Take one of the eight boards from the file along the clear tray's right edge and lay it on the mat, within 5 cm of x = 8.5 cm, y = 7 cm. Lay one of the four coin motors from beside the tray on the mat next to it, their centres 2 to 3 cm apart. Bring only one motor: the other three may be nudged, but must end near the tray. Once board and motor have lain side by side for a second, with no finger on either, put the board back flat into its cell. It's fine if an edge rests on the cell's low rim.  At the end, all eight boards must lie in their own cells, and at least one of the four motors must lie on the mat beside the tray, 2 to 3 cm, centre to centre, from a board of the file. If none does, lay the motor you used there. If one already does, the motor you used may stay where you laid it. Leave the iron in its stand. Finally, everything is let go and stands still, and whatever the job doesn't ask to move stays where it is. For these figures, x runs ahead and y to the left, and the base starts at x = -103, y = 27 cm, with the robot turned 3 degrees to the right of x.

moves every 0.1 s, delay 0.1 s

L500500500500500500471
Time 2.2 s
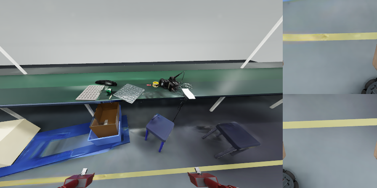C540 R599725269500595532600500501074e603632178 L392725269498595532600501502074e389632178 E500540

R505500499 L503500498500500500471
R505501499 L503500498500500500492
R503501499 L502501499
R503500499 L502501499
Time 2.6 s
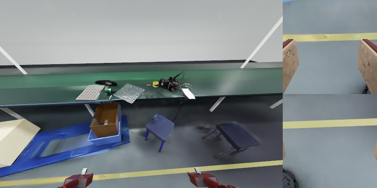C540 R599725269500595532600500501074e603632178 L392725269498595532600502502047e388632178 E500540

R503500500 L502500499
R502500500
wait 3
L500499503e498501502
L501495511500502499500e494501508
L502490522502506499500e490502515
L502484534503508499500e485503522
L503478542503511499500e480502530
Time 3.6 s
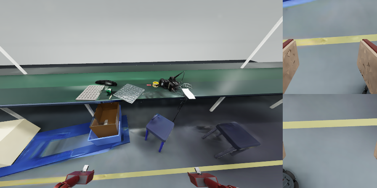C540 R599725269500595532600500501074e603632178 L393722275501594533600500497047e386632183 E500540

L503472548504513500500e477500535
L503467551505515500500e474498540
L504462551504518500500e471494544
L503457551503520501500e468489549
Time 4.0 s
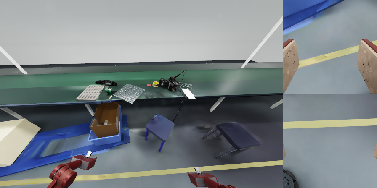C540 R599725269500595532600500501074e603632178 L395709296510592537597500475047e375632199 E500540

L501452549504520502500e467483550
L498449542503521503500e466477548
L496449535502522504500e467472547
L493447530501523505500e466467545
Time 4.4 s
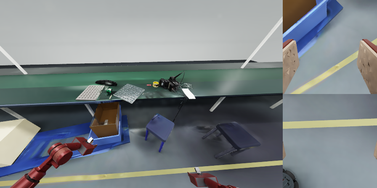C540 R599725269500595532600500501074e603632178 L396689314519591536583505445047e361624219 E500540

L490447521500522505500e467462540
L486448513499521505500e468459533
L483450506498520505500e470457528
L481450501498519505500e472456522
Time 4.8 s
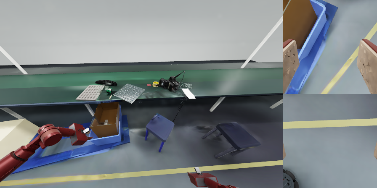C540 R599725269500595532600500501074e603632178 L391667321523593528559510420047e348607235 E500540

L480453494497518504500e474456516
L479456490496516503500e476457510
L480458486496514502500e479460505
L481462483496513502500e481464500
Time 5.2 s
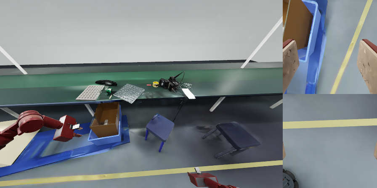C540 R599725269500595532600500501074e603632178 L383648318523596516535508407047e337589241 E500540

L483467482497511501500e484468497
L487470483497509499500e486473495
L489475484497508499500e489477495
L492481487498506499500e492483495
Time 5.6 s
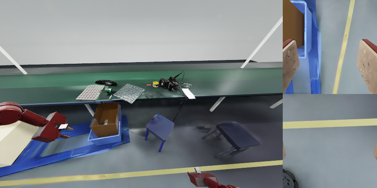C540 R599725269500595532600500501074e603632178 L377635310525597507519503402047e330577240 E500540

L495487490498504499500e494488496
L497493494e497493498
L498497498e499498498
hold
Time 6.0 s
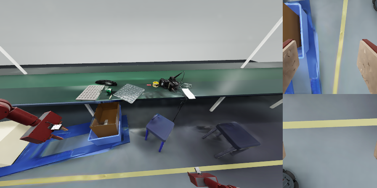C540 R599725269500595532600500501074e603632178 L375630306526597504514500401047e328572239 E500540

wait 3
B504501494
B509503489
B513504483
B517505481
B518506479
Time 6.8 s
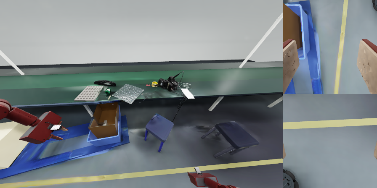C540 R599725269500595532600500501074e603632178 L375630307526597504513500401047e328572240 E500540

B518506479
B518506479
B517506479
B517506479
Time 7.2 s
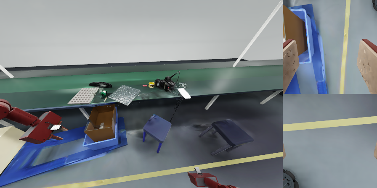C540 R601720271500595532600500502074e606627180 L376625306526597504515500401047e330567239 E500540

B517506479
B518506479
B518506479
B518506480
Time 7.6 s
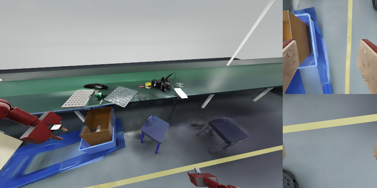C540 R602724270500595532600500501074e606631178 L378629307526597504513500401047e331571240 E500540

B518507479
B518507479
B517507479
B517506479
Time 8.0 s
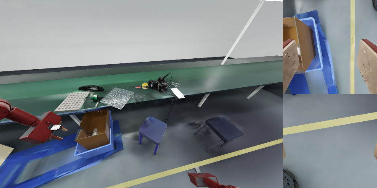C540 R607722268500595532600500502074e611629177 L383627305526597504514500401047e336569238 E500540

B517506479
B518506480
B518506479
B518506479
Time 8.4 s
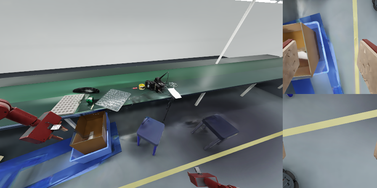C539 R605724269500595532600500503074e611631178 L381629303526597504515500401047e335571236 E500540

B518506479
B517506479
B517507479
B517507479
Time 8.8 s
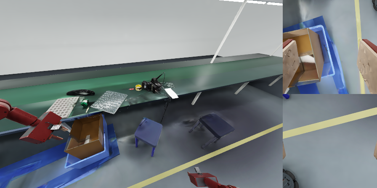C540 R604722270500595532600500501074e608630179 L380627307526597504514500401047e333569240 E500540

B517507480
B518506480
B518506480
B518506479
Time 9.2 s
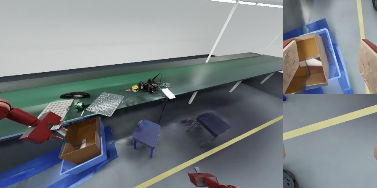C540 R600724271500595532600500502074e604631180 L375629307526597504514500401047e329571240 E500540

B517506479
B517506479
B517506479
B517507479
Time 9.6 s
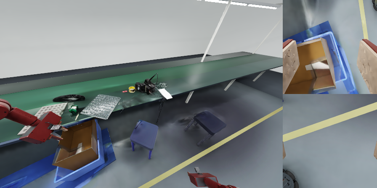C540 R601724270500595532600500502074e606632179 L377630305526597504514500401047e330571238 E500540

B518507479
B518507479
B518506479
B517506479
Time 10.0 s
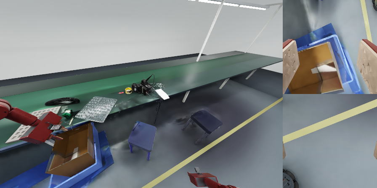C540 R601721266500595532600500501074e604628175 L376626304526597504513500401047e330568237 E500540

B517506479
B517506479
B518506479
B518506479
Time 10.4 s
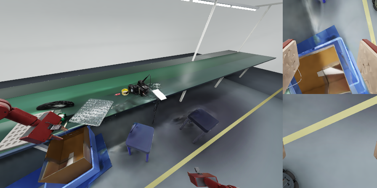C540 R602724268500595532600500501074e606632177 L378629305526597504513500401047e331571238 E500540

B518506479
B518505479
B518505479
B518505479
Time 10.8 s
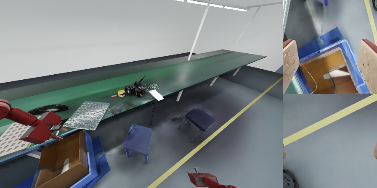C540 R602725273500595532600500502074e606633182 L378631310526597504514500401047e331572243 E500540

B518505479
B518505480
B518505480
B518505479
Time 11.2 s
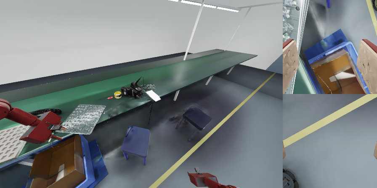C540 R604726269500595532600500502074e608633178 L379631305526597504514500401047e333573237 E500540

B518505479
B518505479
B518505479
B518505479
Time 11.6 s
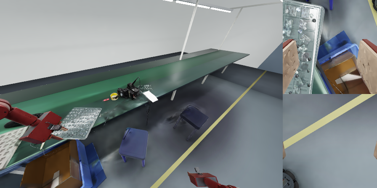C540 R605719267500595532600500503074e610626176 L380624301526597504515500401047e334566234 E500540

B518504479
B518504479
B518505479
B518505479
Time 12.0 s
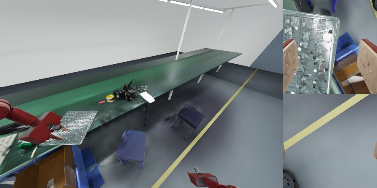C541 R605722273500595532600500501074e609629181 L381627310526597504513500401047e334569243 E500540

B518505479
B518505480
B518505480
B518505479
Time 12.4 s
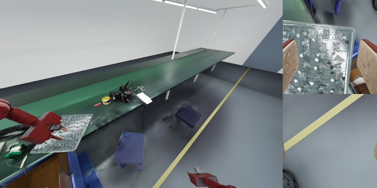C540 R603722270500595532600500501074e606630179 L379628308526597504513500401047e332569241 E500540

B518505479
B518505479
B518505479
B518505479
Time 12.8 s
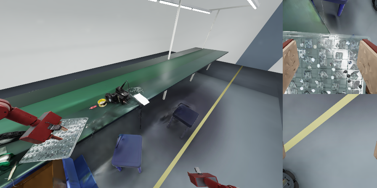C539 R603723266500595532600500502074e607631175 L378628302526597504514500401047e332570235 E500540

B518505479
B518505479
B513504485
B508502491
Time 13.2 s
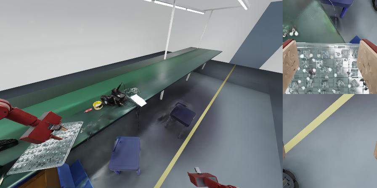C540 R604722270500595532600500502074e608630179 L379628305526597504514500401047e333569237 E500540

hold
hold
hold
hold
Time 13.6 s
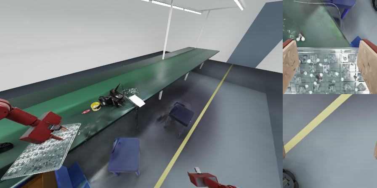C540 R603725266500595532600500501074e606632175 L379630305526597504513500401047e331572238 E500540

hold
L499504500500501500468
L497508499500501500468
L494514497501500500491
L491520496
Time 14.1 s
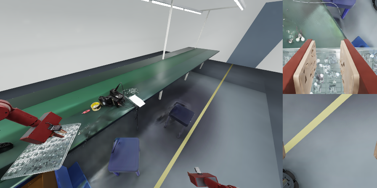C540 R603725266500595532600500501074e606632175 L378632305526596504512501401018e331572237 E500540

L489526495501499500500
L488528495
L489529495501499500500
L489529496
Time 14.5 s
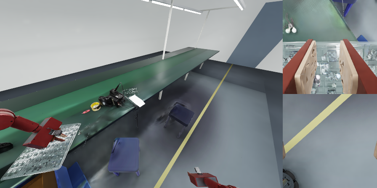C540 R603725266500595532600500501074e606632175 L374643303526596506513503401017e330575232 E500540

L492527496501500501500
L496524498
L498518499
L500512499501499500500
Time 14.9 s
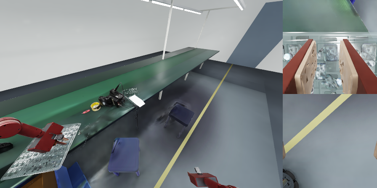C540 R603725266500595532600500501074e606632175 L370653302525596508513505401017e329577229 E500540

L500506499
hold
hold
hold
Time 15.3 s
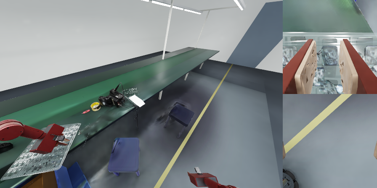C540 R603725266500595532600500501074e606632175 L371656302525596509514505401017e329577228 E500540

L500501500499500500506
L500501500499499500506
L500501500
L499502499
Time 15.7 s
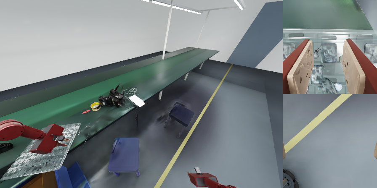C540 R603725266500595532600500501074e606632175 L370656302525596508515505401022e329577228 E500540

L499502499500500500492
L500501500500500500492
hold
hold
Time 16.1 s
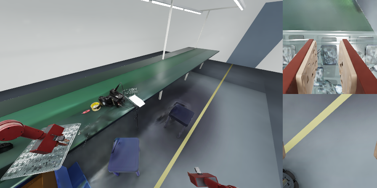C540 R603725266500595532600500501074e606632175 L370656302525596509514505401016e329578228 E500540

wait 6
L500501500
L500502500
L500502500
L500502500
L500502500
L500503500
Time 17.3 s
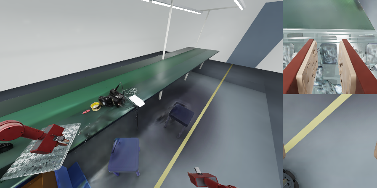C540 R603725266500595532600500501074e606632175 L370657302525596509515505401016e329578228 E500540

L500503500
L500503500
hold
L500502500
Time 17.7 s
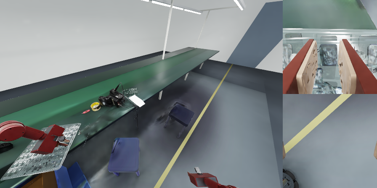C540 R603725266500595532600500501074e606632175 L370658302525596509515505401016e329578228 E500540

L500502500
L500502499
L500502499
L500503500
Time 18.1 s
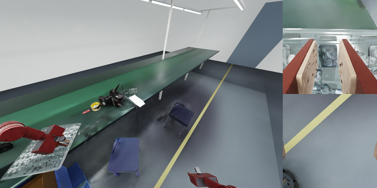C540 R603725266500595532600500501074e606632175 L370659302525596509515505401016e329578228 E500540

L500503500
L500502500
L500502500
L500503500
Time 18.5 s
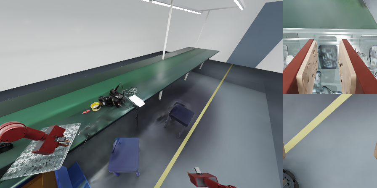C540 R603725266500595532600500501074e606632175 L370660302525596509515505401016e330578228 E500540

L500503500
L500500500
hold
L500500500
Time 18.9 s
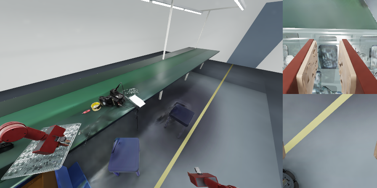C540 R603725267500595532600500501074e606632175 L370660302525596509515505401016e330579229 E500540

L500499500
hold
L500501499
L500502500
L500501500500500500494
L500501500500500500494
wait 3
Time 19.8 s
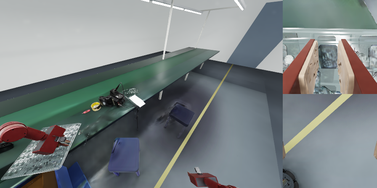C540 R603725267500595532600500501074e606632175 L370660302525596509515505401014e330579229 E500540

L500497500500500500505
L501494500
L501491500
L500488500
L500490500
L500493500
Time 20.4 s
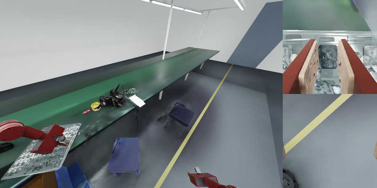C540 R603725267500595532600500501074e606632175 L371656301525597508514505401014e329578229 E500540

L500497500
hold
hold
hold
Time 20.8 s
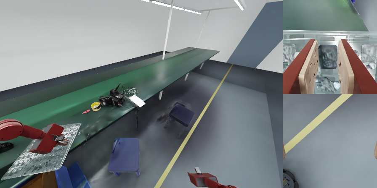C540 R603725267500595532600500501074e606632175 L371655301525597508514505401014e329577229 E500540

L502499502
L504496505
L511497513
L517498521
L522499527499500500500
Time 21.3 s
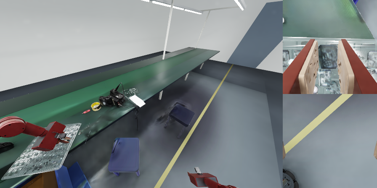C540 R603725267500595532600500501074e606632175 L373653306525596508515505401014e331578233 E500540

L525500531
L528499535499501499500
L530499537
L531500537499500500500
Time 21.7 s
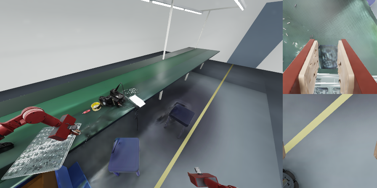C540 R603725266500595532600500501074e606632175 L384653319526596507515503401014e341580248 E500540

L530501536
L529503534499501499500
L527506533
L521512524
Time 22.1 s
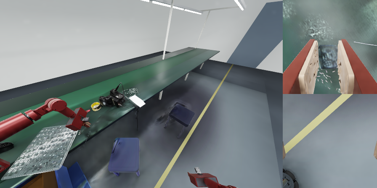C540 R603725266500595532600500501074e606632175 L396654334526596505515501401014e354580262 E500540

L513518515499500500500
L507517506
L503513501
L501507500
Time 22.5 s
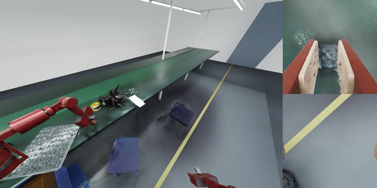C540 R603725266500595532600500501074e606632175 L401660340526596504515501401014e364581269 E500540

L500502500
hold
hold
L500501500500500500514
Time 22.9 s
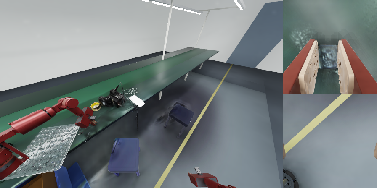C540 R603725266500595532600500501074e606632175 L401661340526596504515501401014e364582269 E500540

L500501500500500500506
hold
hold
hold
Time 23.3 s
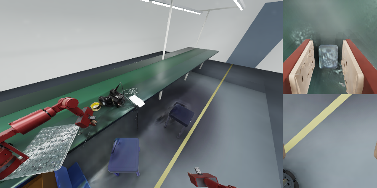C540 R603725266500595532600500501074e606632175 L401661340526596504515501401021e364582269 E500540

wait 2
L500496500
L500491500
L496486494499499502492
L491481489499498505492
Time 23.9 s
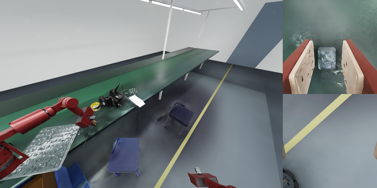C540 R603725266500595532600500501074e606632175 L401659340526597504514500401019e363581268 E500540

L483488480499498508500
L478495473498498510500
L477500470498498510500
L477502471498497510500
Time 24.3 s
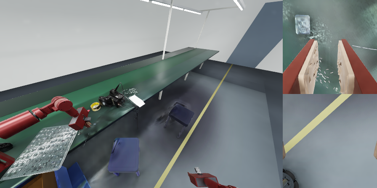C540 R603725266500595532600500501074e606632175 L394654331514599503518500402014e356579264 E500540

L478509478498497509500
L480514484498498508500
L486512491499499505500
L492510496
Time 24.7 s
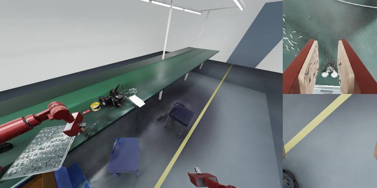C540 R603725266500595532600500501074e606632175 L386657322501600500522500402014e351579260 E500540

L496506498
L499502499
hold
hold
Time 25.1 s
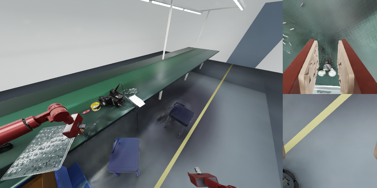C540 R603725266500595532600500501074e606632175 L384659321501600500522500402014e350580259 E500540

L499501500
L498501500
L498501500
L497502500
L497502500
L498502499
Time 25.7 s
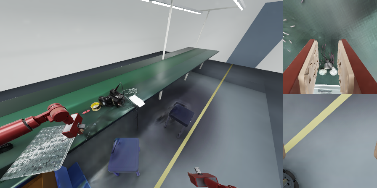C540 R603725266500595532600500501074e606632175 L383660322500600500522500402014e350580258 E500540

L498501499
L498502500
L499502500
L499502499
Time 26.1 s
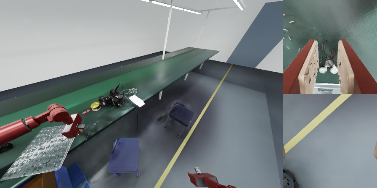C540 R603725266500595532600500501074e606632175 L382660322500600500522500402014e350580258 E500540

L498503499
L498503499
hold
L499502500
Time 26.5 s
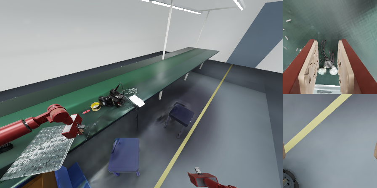C540 R603725266500595532600500501074e606632175 L382661321501600500522500402014e350581258 E500540

L499502500
L498502499
L499502499
L499502500
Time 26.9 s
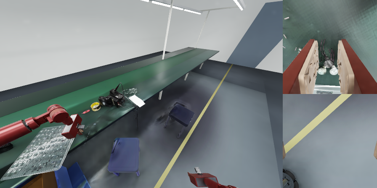C540 R603725266500595532600500501074e606632175 L382661321501600500522500402014e349581258 E500540

L498502500
L499502499
L499502499
L498502500
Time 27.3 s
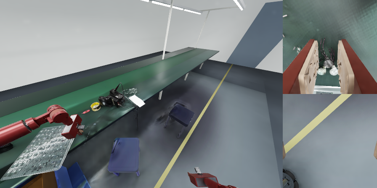C540 R603725266500595532600500501074e606632175 L381662321501600500522500402014e349581257 E500540

L500500500
L500500500
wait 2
L499501500500500500492
L499501500500500500492
L499501500
hold
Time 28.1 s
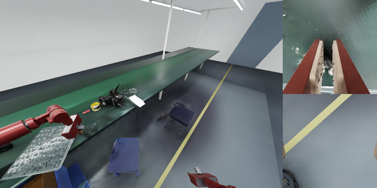C540 R603725266500595532600500501074e606632175 L381662321501600500522500402006e349581257 E500540

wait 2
L500497500500500500506
L500494500
L499490500
L499487500
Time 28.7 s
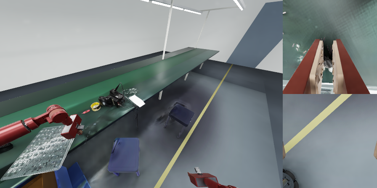C540 R603725266500595532600500501074e606632175 L381661321500600500521500402006e349580257 E500540

L500493500
hold
hold
hold
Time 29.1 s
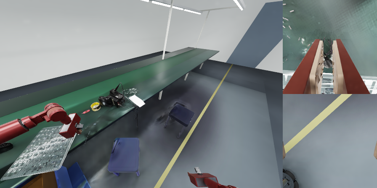C540 R603725266500595532600500501074e606632175 L381658321500600500521500402006e348579258 E500540

L502496501
L503492501
L512493507
L521496512500502500500
L528498516500504500500
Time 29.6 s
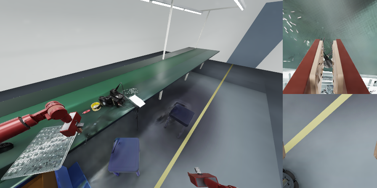C540 R603725266500595532600500501074e606632175 L384655323500600500522500402006e351578260 E500540

L531500517500503500500
L533502518500503500500
L533503518500503500500
L526509514500503500500
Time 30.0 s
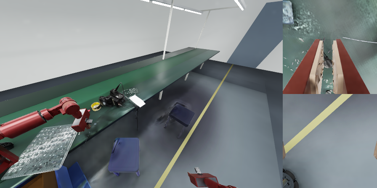C540 R603725266500595532600500501074e606632175 L397656330500600500517500402006e361578268 E500540

L518516510
L510515504
L503512500
L500507500
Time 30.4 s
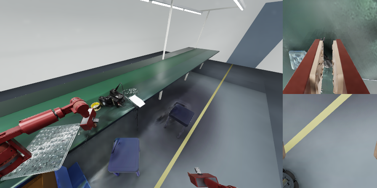C540 R603725266500595532600500501074e606632175 L404660334500600500515500401006e369580272 E500540

L500502500
hold
hold
L500501500500501500514
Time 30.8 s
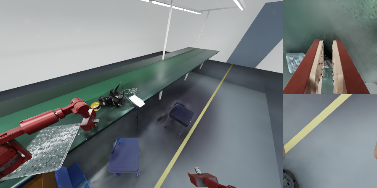C540 R603725266500595532600500501074e606632175 L403662334500600500515500401006e369580272 E500540

L500501500500500500506
hold
hold
hold
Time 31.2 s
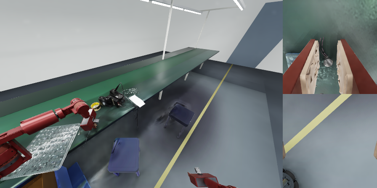C540 R603725266500595532600500501074e606632175 L403662334500600500515500401013e369580272 E500540

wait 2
L500496500
L500491500
L498487504500501501507
L496484510500501502507
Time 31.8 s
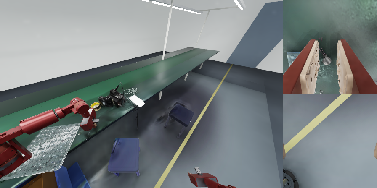C540 R603725266500595532600500501074e606632175 L403660334500600500514500401015e370580272 E500540

L496494515499500502500
L495506517499500502500
L498510510
L500511502
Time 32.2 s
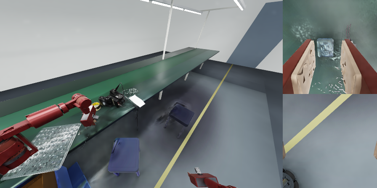C540 R603725266500595532600500501074e606632175 L401658340497600500514500401020e374577275 E500540

L500507500
hold
hold
hold
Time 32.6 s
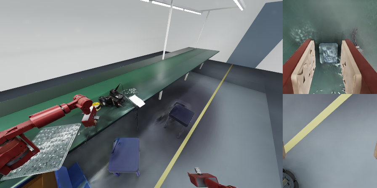C540 R603725266500595532600500501074e606632175 L401660340497600500514500401020e376578276 E500540

L500501499
L501502499
L501503500
L500503500
L500503500
L500503500
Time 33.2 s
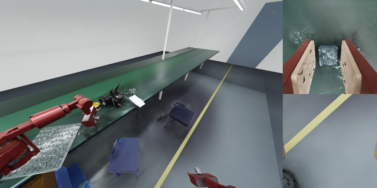C540 R603725266500595532600500501074e606632175 L401661340497600500514500401020e376578276 E500540

L500502499
L500502499
L500503500
L500502500
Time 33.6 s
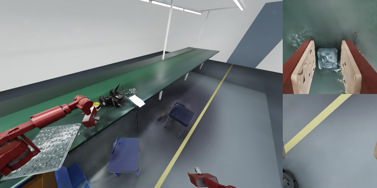C540 R603725266500595532600500501074e606632175 L401662340497600500514500401020e376579276 E500540

L500502500
L500500500
hold
hold
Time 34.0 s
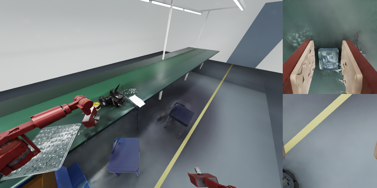C540 R603725266500595532600500501074e606632175 L401662341497600500514500401020e376579276 E500540

hold
L500501500500500500489
L500501500500500500489
L500501500500500500495
L500501500500500500495
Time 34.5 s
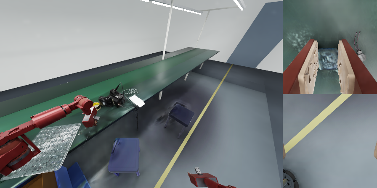C540 R603725266500595532600500501074e606632175 L401662340497600499514500401014e376579276 E500540

L500501500500500500495
L500498500500500500504
L500495500
L500490500
L500487500
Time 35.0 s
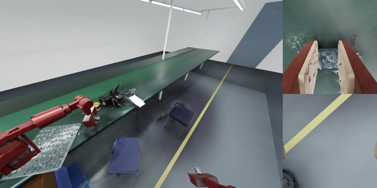C540 R603725266500595532600500501074e606632175 L402661340497600499514500401014e376578276 E500540

L500493500
hold
hold
hold
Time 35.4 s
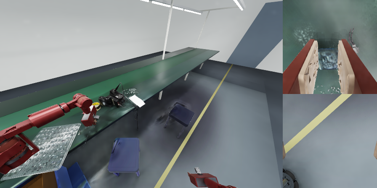C540 R603725266500595532600500501074e606632175 L402658340496600500514500401014e375577276 E500540

L499496499
L498491497
L490491488
L483493480
L475495472
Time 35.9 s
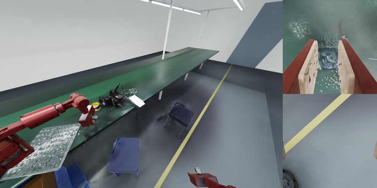C540 R603725266500595532600500501074e606632175 L399655337497600500514500401014e369576273 E500540

L472496467
L470496464
L468496462
L466497460
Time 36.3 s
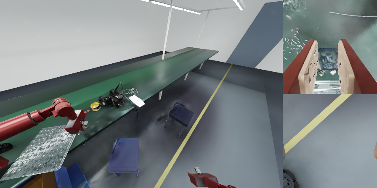C540 R603725266500595532600500501074e606632175 L387652323497600500513500401014e353577262 E500540

L468497460
L469499463
L470500465
L480509476500499501500
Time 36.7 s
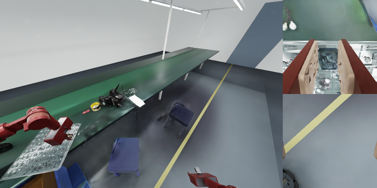C540 R603725267500595532600500501074e606632175 L374651306497600499514500401014e339576247 E500540

L491518487
L498517495
L501513500
L501507501
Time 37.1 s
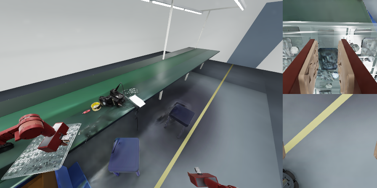C540 R603725267500595532600500501074e606632175 L370656301496600500515501401014e335577241 E500540

L501502500
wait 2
L500501501
L501503501
L501503500
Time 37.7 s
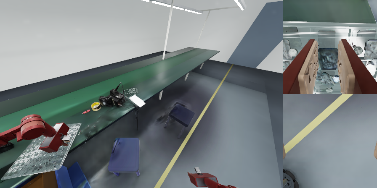C540 R603725267500595532600500501074e606632175 L370658302496600500515501401014e335578241 E500540

L501503500
L501502501
L501502501
L501503501
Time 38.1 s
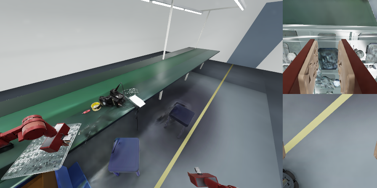C540 R603725267500595532600500501074e606632175 L371659302496600500515500401014e336578242 E500540

L500503500
L500502500
L500503500
L500502500
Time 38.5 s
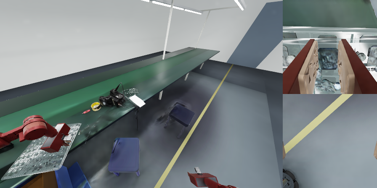C540 R603725267500595532600500501074e606632175 L371659302496600500515501401014e336579242 E500540

L501502500
L501503500
L500502500
L500500500
hold
L500500500
L500499500
hold
L500500500500500500514
L500500500500500500506
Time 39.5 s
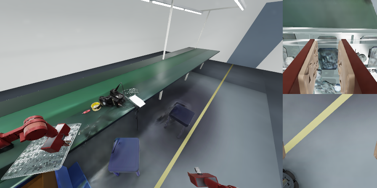C540 R603725267500595532600500501074e606632175 L371660302496600500514501401019e336579242 E500540

hold
hold
hold
hold
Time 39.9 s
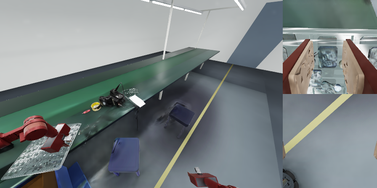C540 R603725267500595532600500501074e606632175 L371660302496600500514501401022e336579242 E500540

hold
L500496500
L500492500
L506487505500503500500
L512483509500507500500
L522487516500517499500
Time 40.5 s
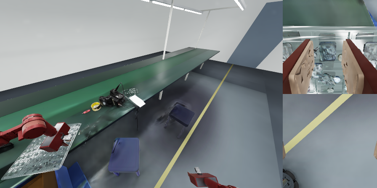C540 R603725267500595532600500501074e606632175 L372656302496600499511500401021e337578244 E500540

L530493521500525499500
L535497524499531499500
L537499526499536499500
L537499527500538499500
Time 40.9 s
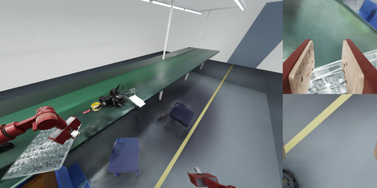C540 R603725266500595532600500501074e606632175 L385653312497600500470499405021e345577254 E500540

L537500527500539498500
L534503526499536498500
L531505525499533499500
L520510522500524499500
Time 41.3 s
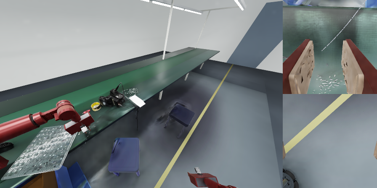C540 R603725266500595532600500501074e606632175 L400654323500600500422500437021e356576266 E500540

L510516519500517499500
L504514512500509500500
L499510507
L499505503
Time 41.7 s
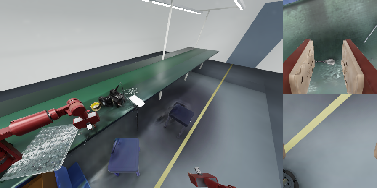C540 R603725266500595532600500501074e606632175 L404658330500600501411501455021e364577271 E500540

hold
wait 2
L499502500
L499502499
L499502499
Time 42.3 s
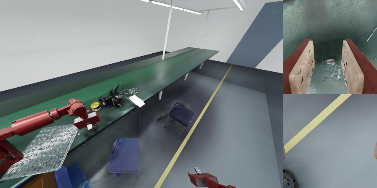C540 R603725266500595532600500501074e606632175 L403659331500600501411501455021e365577271 E500540

L499503499
L499502499
L499502500
L499502501
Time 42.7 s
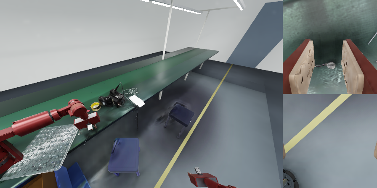C540 R603725266500595532600500501074e606632175 L404660330500600501411501455021e365577271 E500540

L499502501
L499502501
L500503501
L500502501
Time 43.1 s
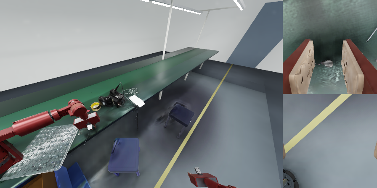C540 R603725266500595532600500501074e606632175 L403661331500600501411501455021e365578271 E500540

L499502501
L499502501
L500502501
hold
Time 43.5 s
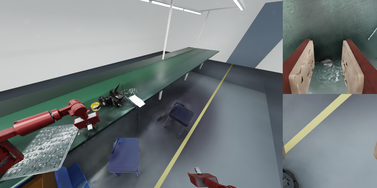C540 R603725266500595532600500501074e606632175 L402661332500600501411500455021e365578271 E500540

L500502500
L499502501
L499502501
L500502500
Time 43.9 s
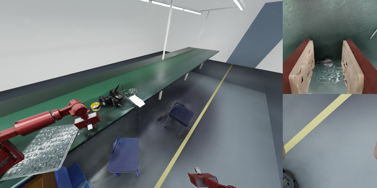C540 R603725266500595532600500501074e606632175 L402662332500600501411500455021e366578271 E500540

L500502500
L500500500
L500500500
hold
L500500500
L500499499
hold
L500500500500500500485
L500500500500500500485
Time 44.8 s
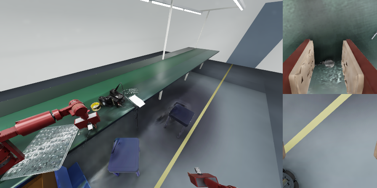C540 R603725266500595532600500501074e606632175 L402662332500600501411501455015e366578271 E500540

hold
hold
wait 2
L500498500500500500506
L500495500
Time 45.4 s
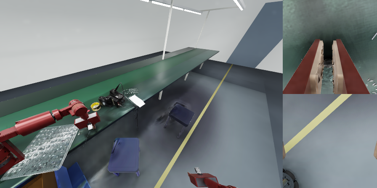C540 R603725266500595532600500501074e606632175 L403662332500600501411501455006e366578271 E500540

L500491500
L499487500
L499492500
hold
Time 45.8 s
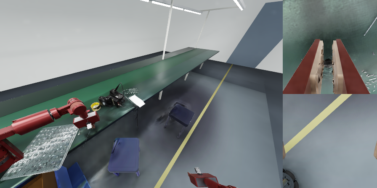C540 R603725266500595532600500501074e606632175 L402658332500600501410500455006e365576271 E500540

hold
hold
L500497498500497500500
L499493497500494500500
L492494489500485500500
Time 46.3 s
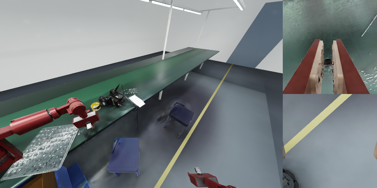C540 R603725266500595532600500501074e606632175 L402657331500600500412500452006e364576270 E500540

L487497480500475500500
L482499474499467500500
L480500470499462500500
L479501467500460500500
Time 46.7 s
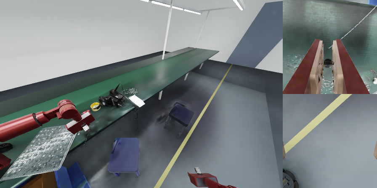C540 R603725266500595532600500501074e606632175 L397655322500600500440500420006e355577264 E500540

L478501466500460500500
L477503467500464500500
L478504468500467500500
L480508476499477500500
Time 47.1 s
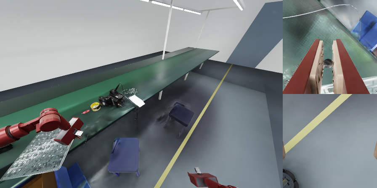C540 R603725267500595532600500501074e606632175 L388655308501600501496501400006e344579252 E500540

L481511482499487500500
L487511490500493500500
L492510497
L496505499
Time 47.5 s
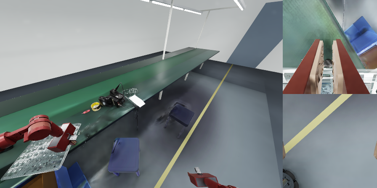C540 R603725267500595532600500501074e606632175 L381659302501600500515500401006e338580245 E500540

L498502499
L500501500
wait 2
L499501500
L498502500
L498502499
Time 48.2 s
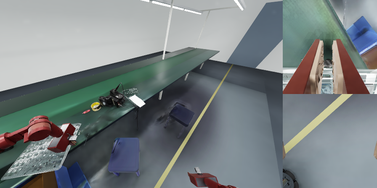C540 R603725267500595532600500501074e606632175 L381660302501600500515500401006e338580244 E500540

L498502499
L498502500
L498502500
L498502500
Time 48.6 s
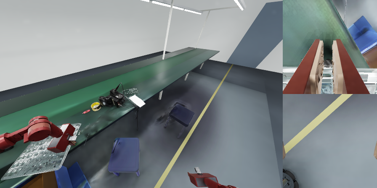C540 R603725267500595532600500501074e606632175 L380660302501600501515500401006e338580244 E500540

L499502500
L499502500
L498502500
L498502499
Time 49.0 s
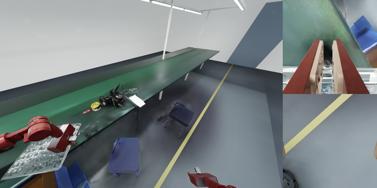C540 R603725267500595532600500501074e606632175 L379661302501600501515501401006e338581244 E500540

L499502499
L499502500
L499502500
L499502500
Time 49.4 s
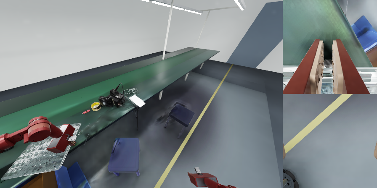C540 R603725267500595532600500501074e606632175 L379661302501600501515501401006e338581243 E500540

L499502500
L498503499
L498502500
L499502500
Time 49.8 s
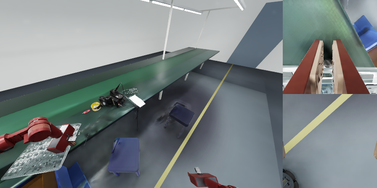C540 R603725267500595532600500501074e606632175 L378662302501600501515501401006e338581243 E500540

L500500500
hold
hold
L500499499
L500498499
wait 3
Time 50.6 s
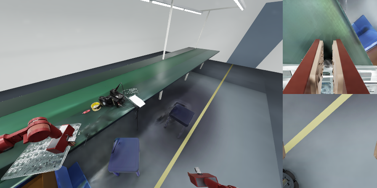C540 R603725267500595532600500501074e606632175 L378662301501600500514500401006e337581243 E500540

L500501500500500500514
L500501500500500500506
hold
hold
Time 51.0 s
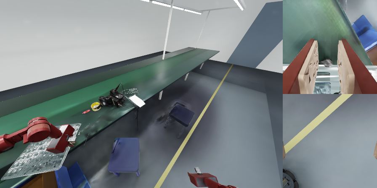C540 R603725267500595532600500501074e606632175 L378662301501600500514500401014e337581243 E500540

hold
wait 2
L500496500
L500492499
L500485500
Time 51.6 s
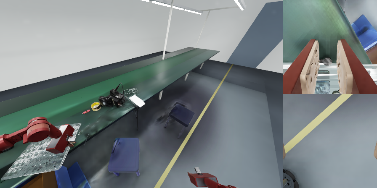C540 R603725267500595532600500501074e606632175 L378661301501600500514500401013e337580243 E500540

L500480500
L500476500500500500540
L500474500500500500540
L500475501500500500536
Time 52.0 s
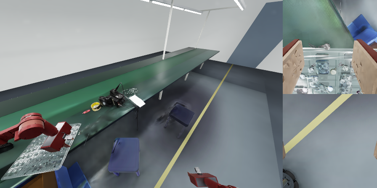C540 R603725267500595532600500501074e606632175 L378652301500600500514500401046e336577243 E500540

L500477500500500500521
L500483500500500500505
L499489501
L500495500
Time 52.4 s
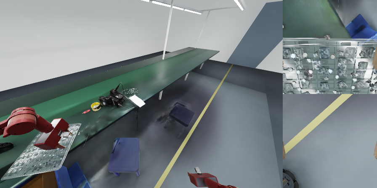C540 R603725267500595532600500501074e606632175 L378643301500600500514500401074e336574244 E500540

hold
hold
hold
hold
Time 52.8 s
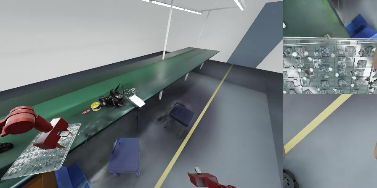C540 R603725267500595532600500501074e606632175 L378642301500600500514500401074e336574244 E500540

hold
hold
hold
hold
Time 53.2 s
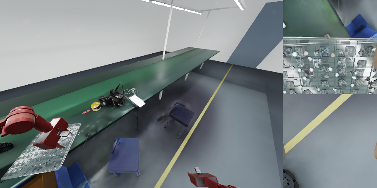C540 R603725267500595532600500501074e606632175 L378642301500600500514500401074e336574244 E500540

hold
hold
hold
hold
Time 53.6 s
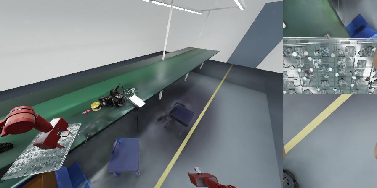C540 R603725267500595532600500501074e606632175 L378642301500600500514500401074e336574244 E500540

hold
hold
hold
hold
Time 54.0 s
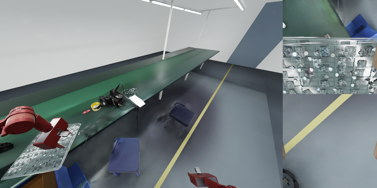C540 R603725267500595532600500501074e606632175 L378642301500600500514500401074e336574244 E500540

done
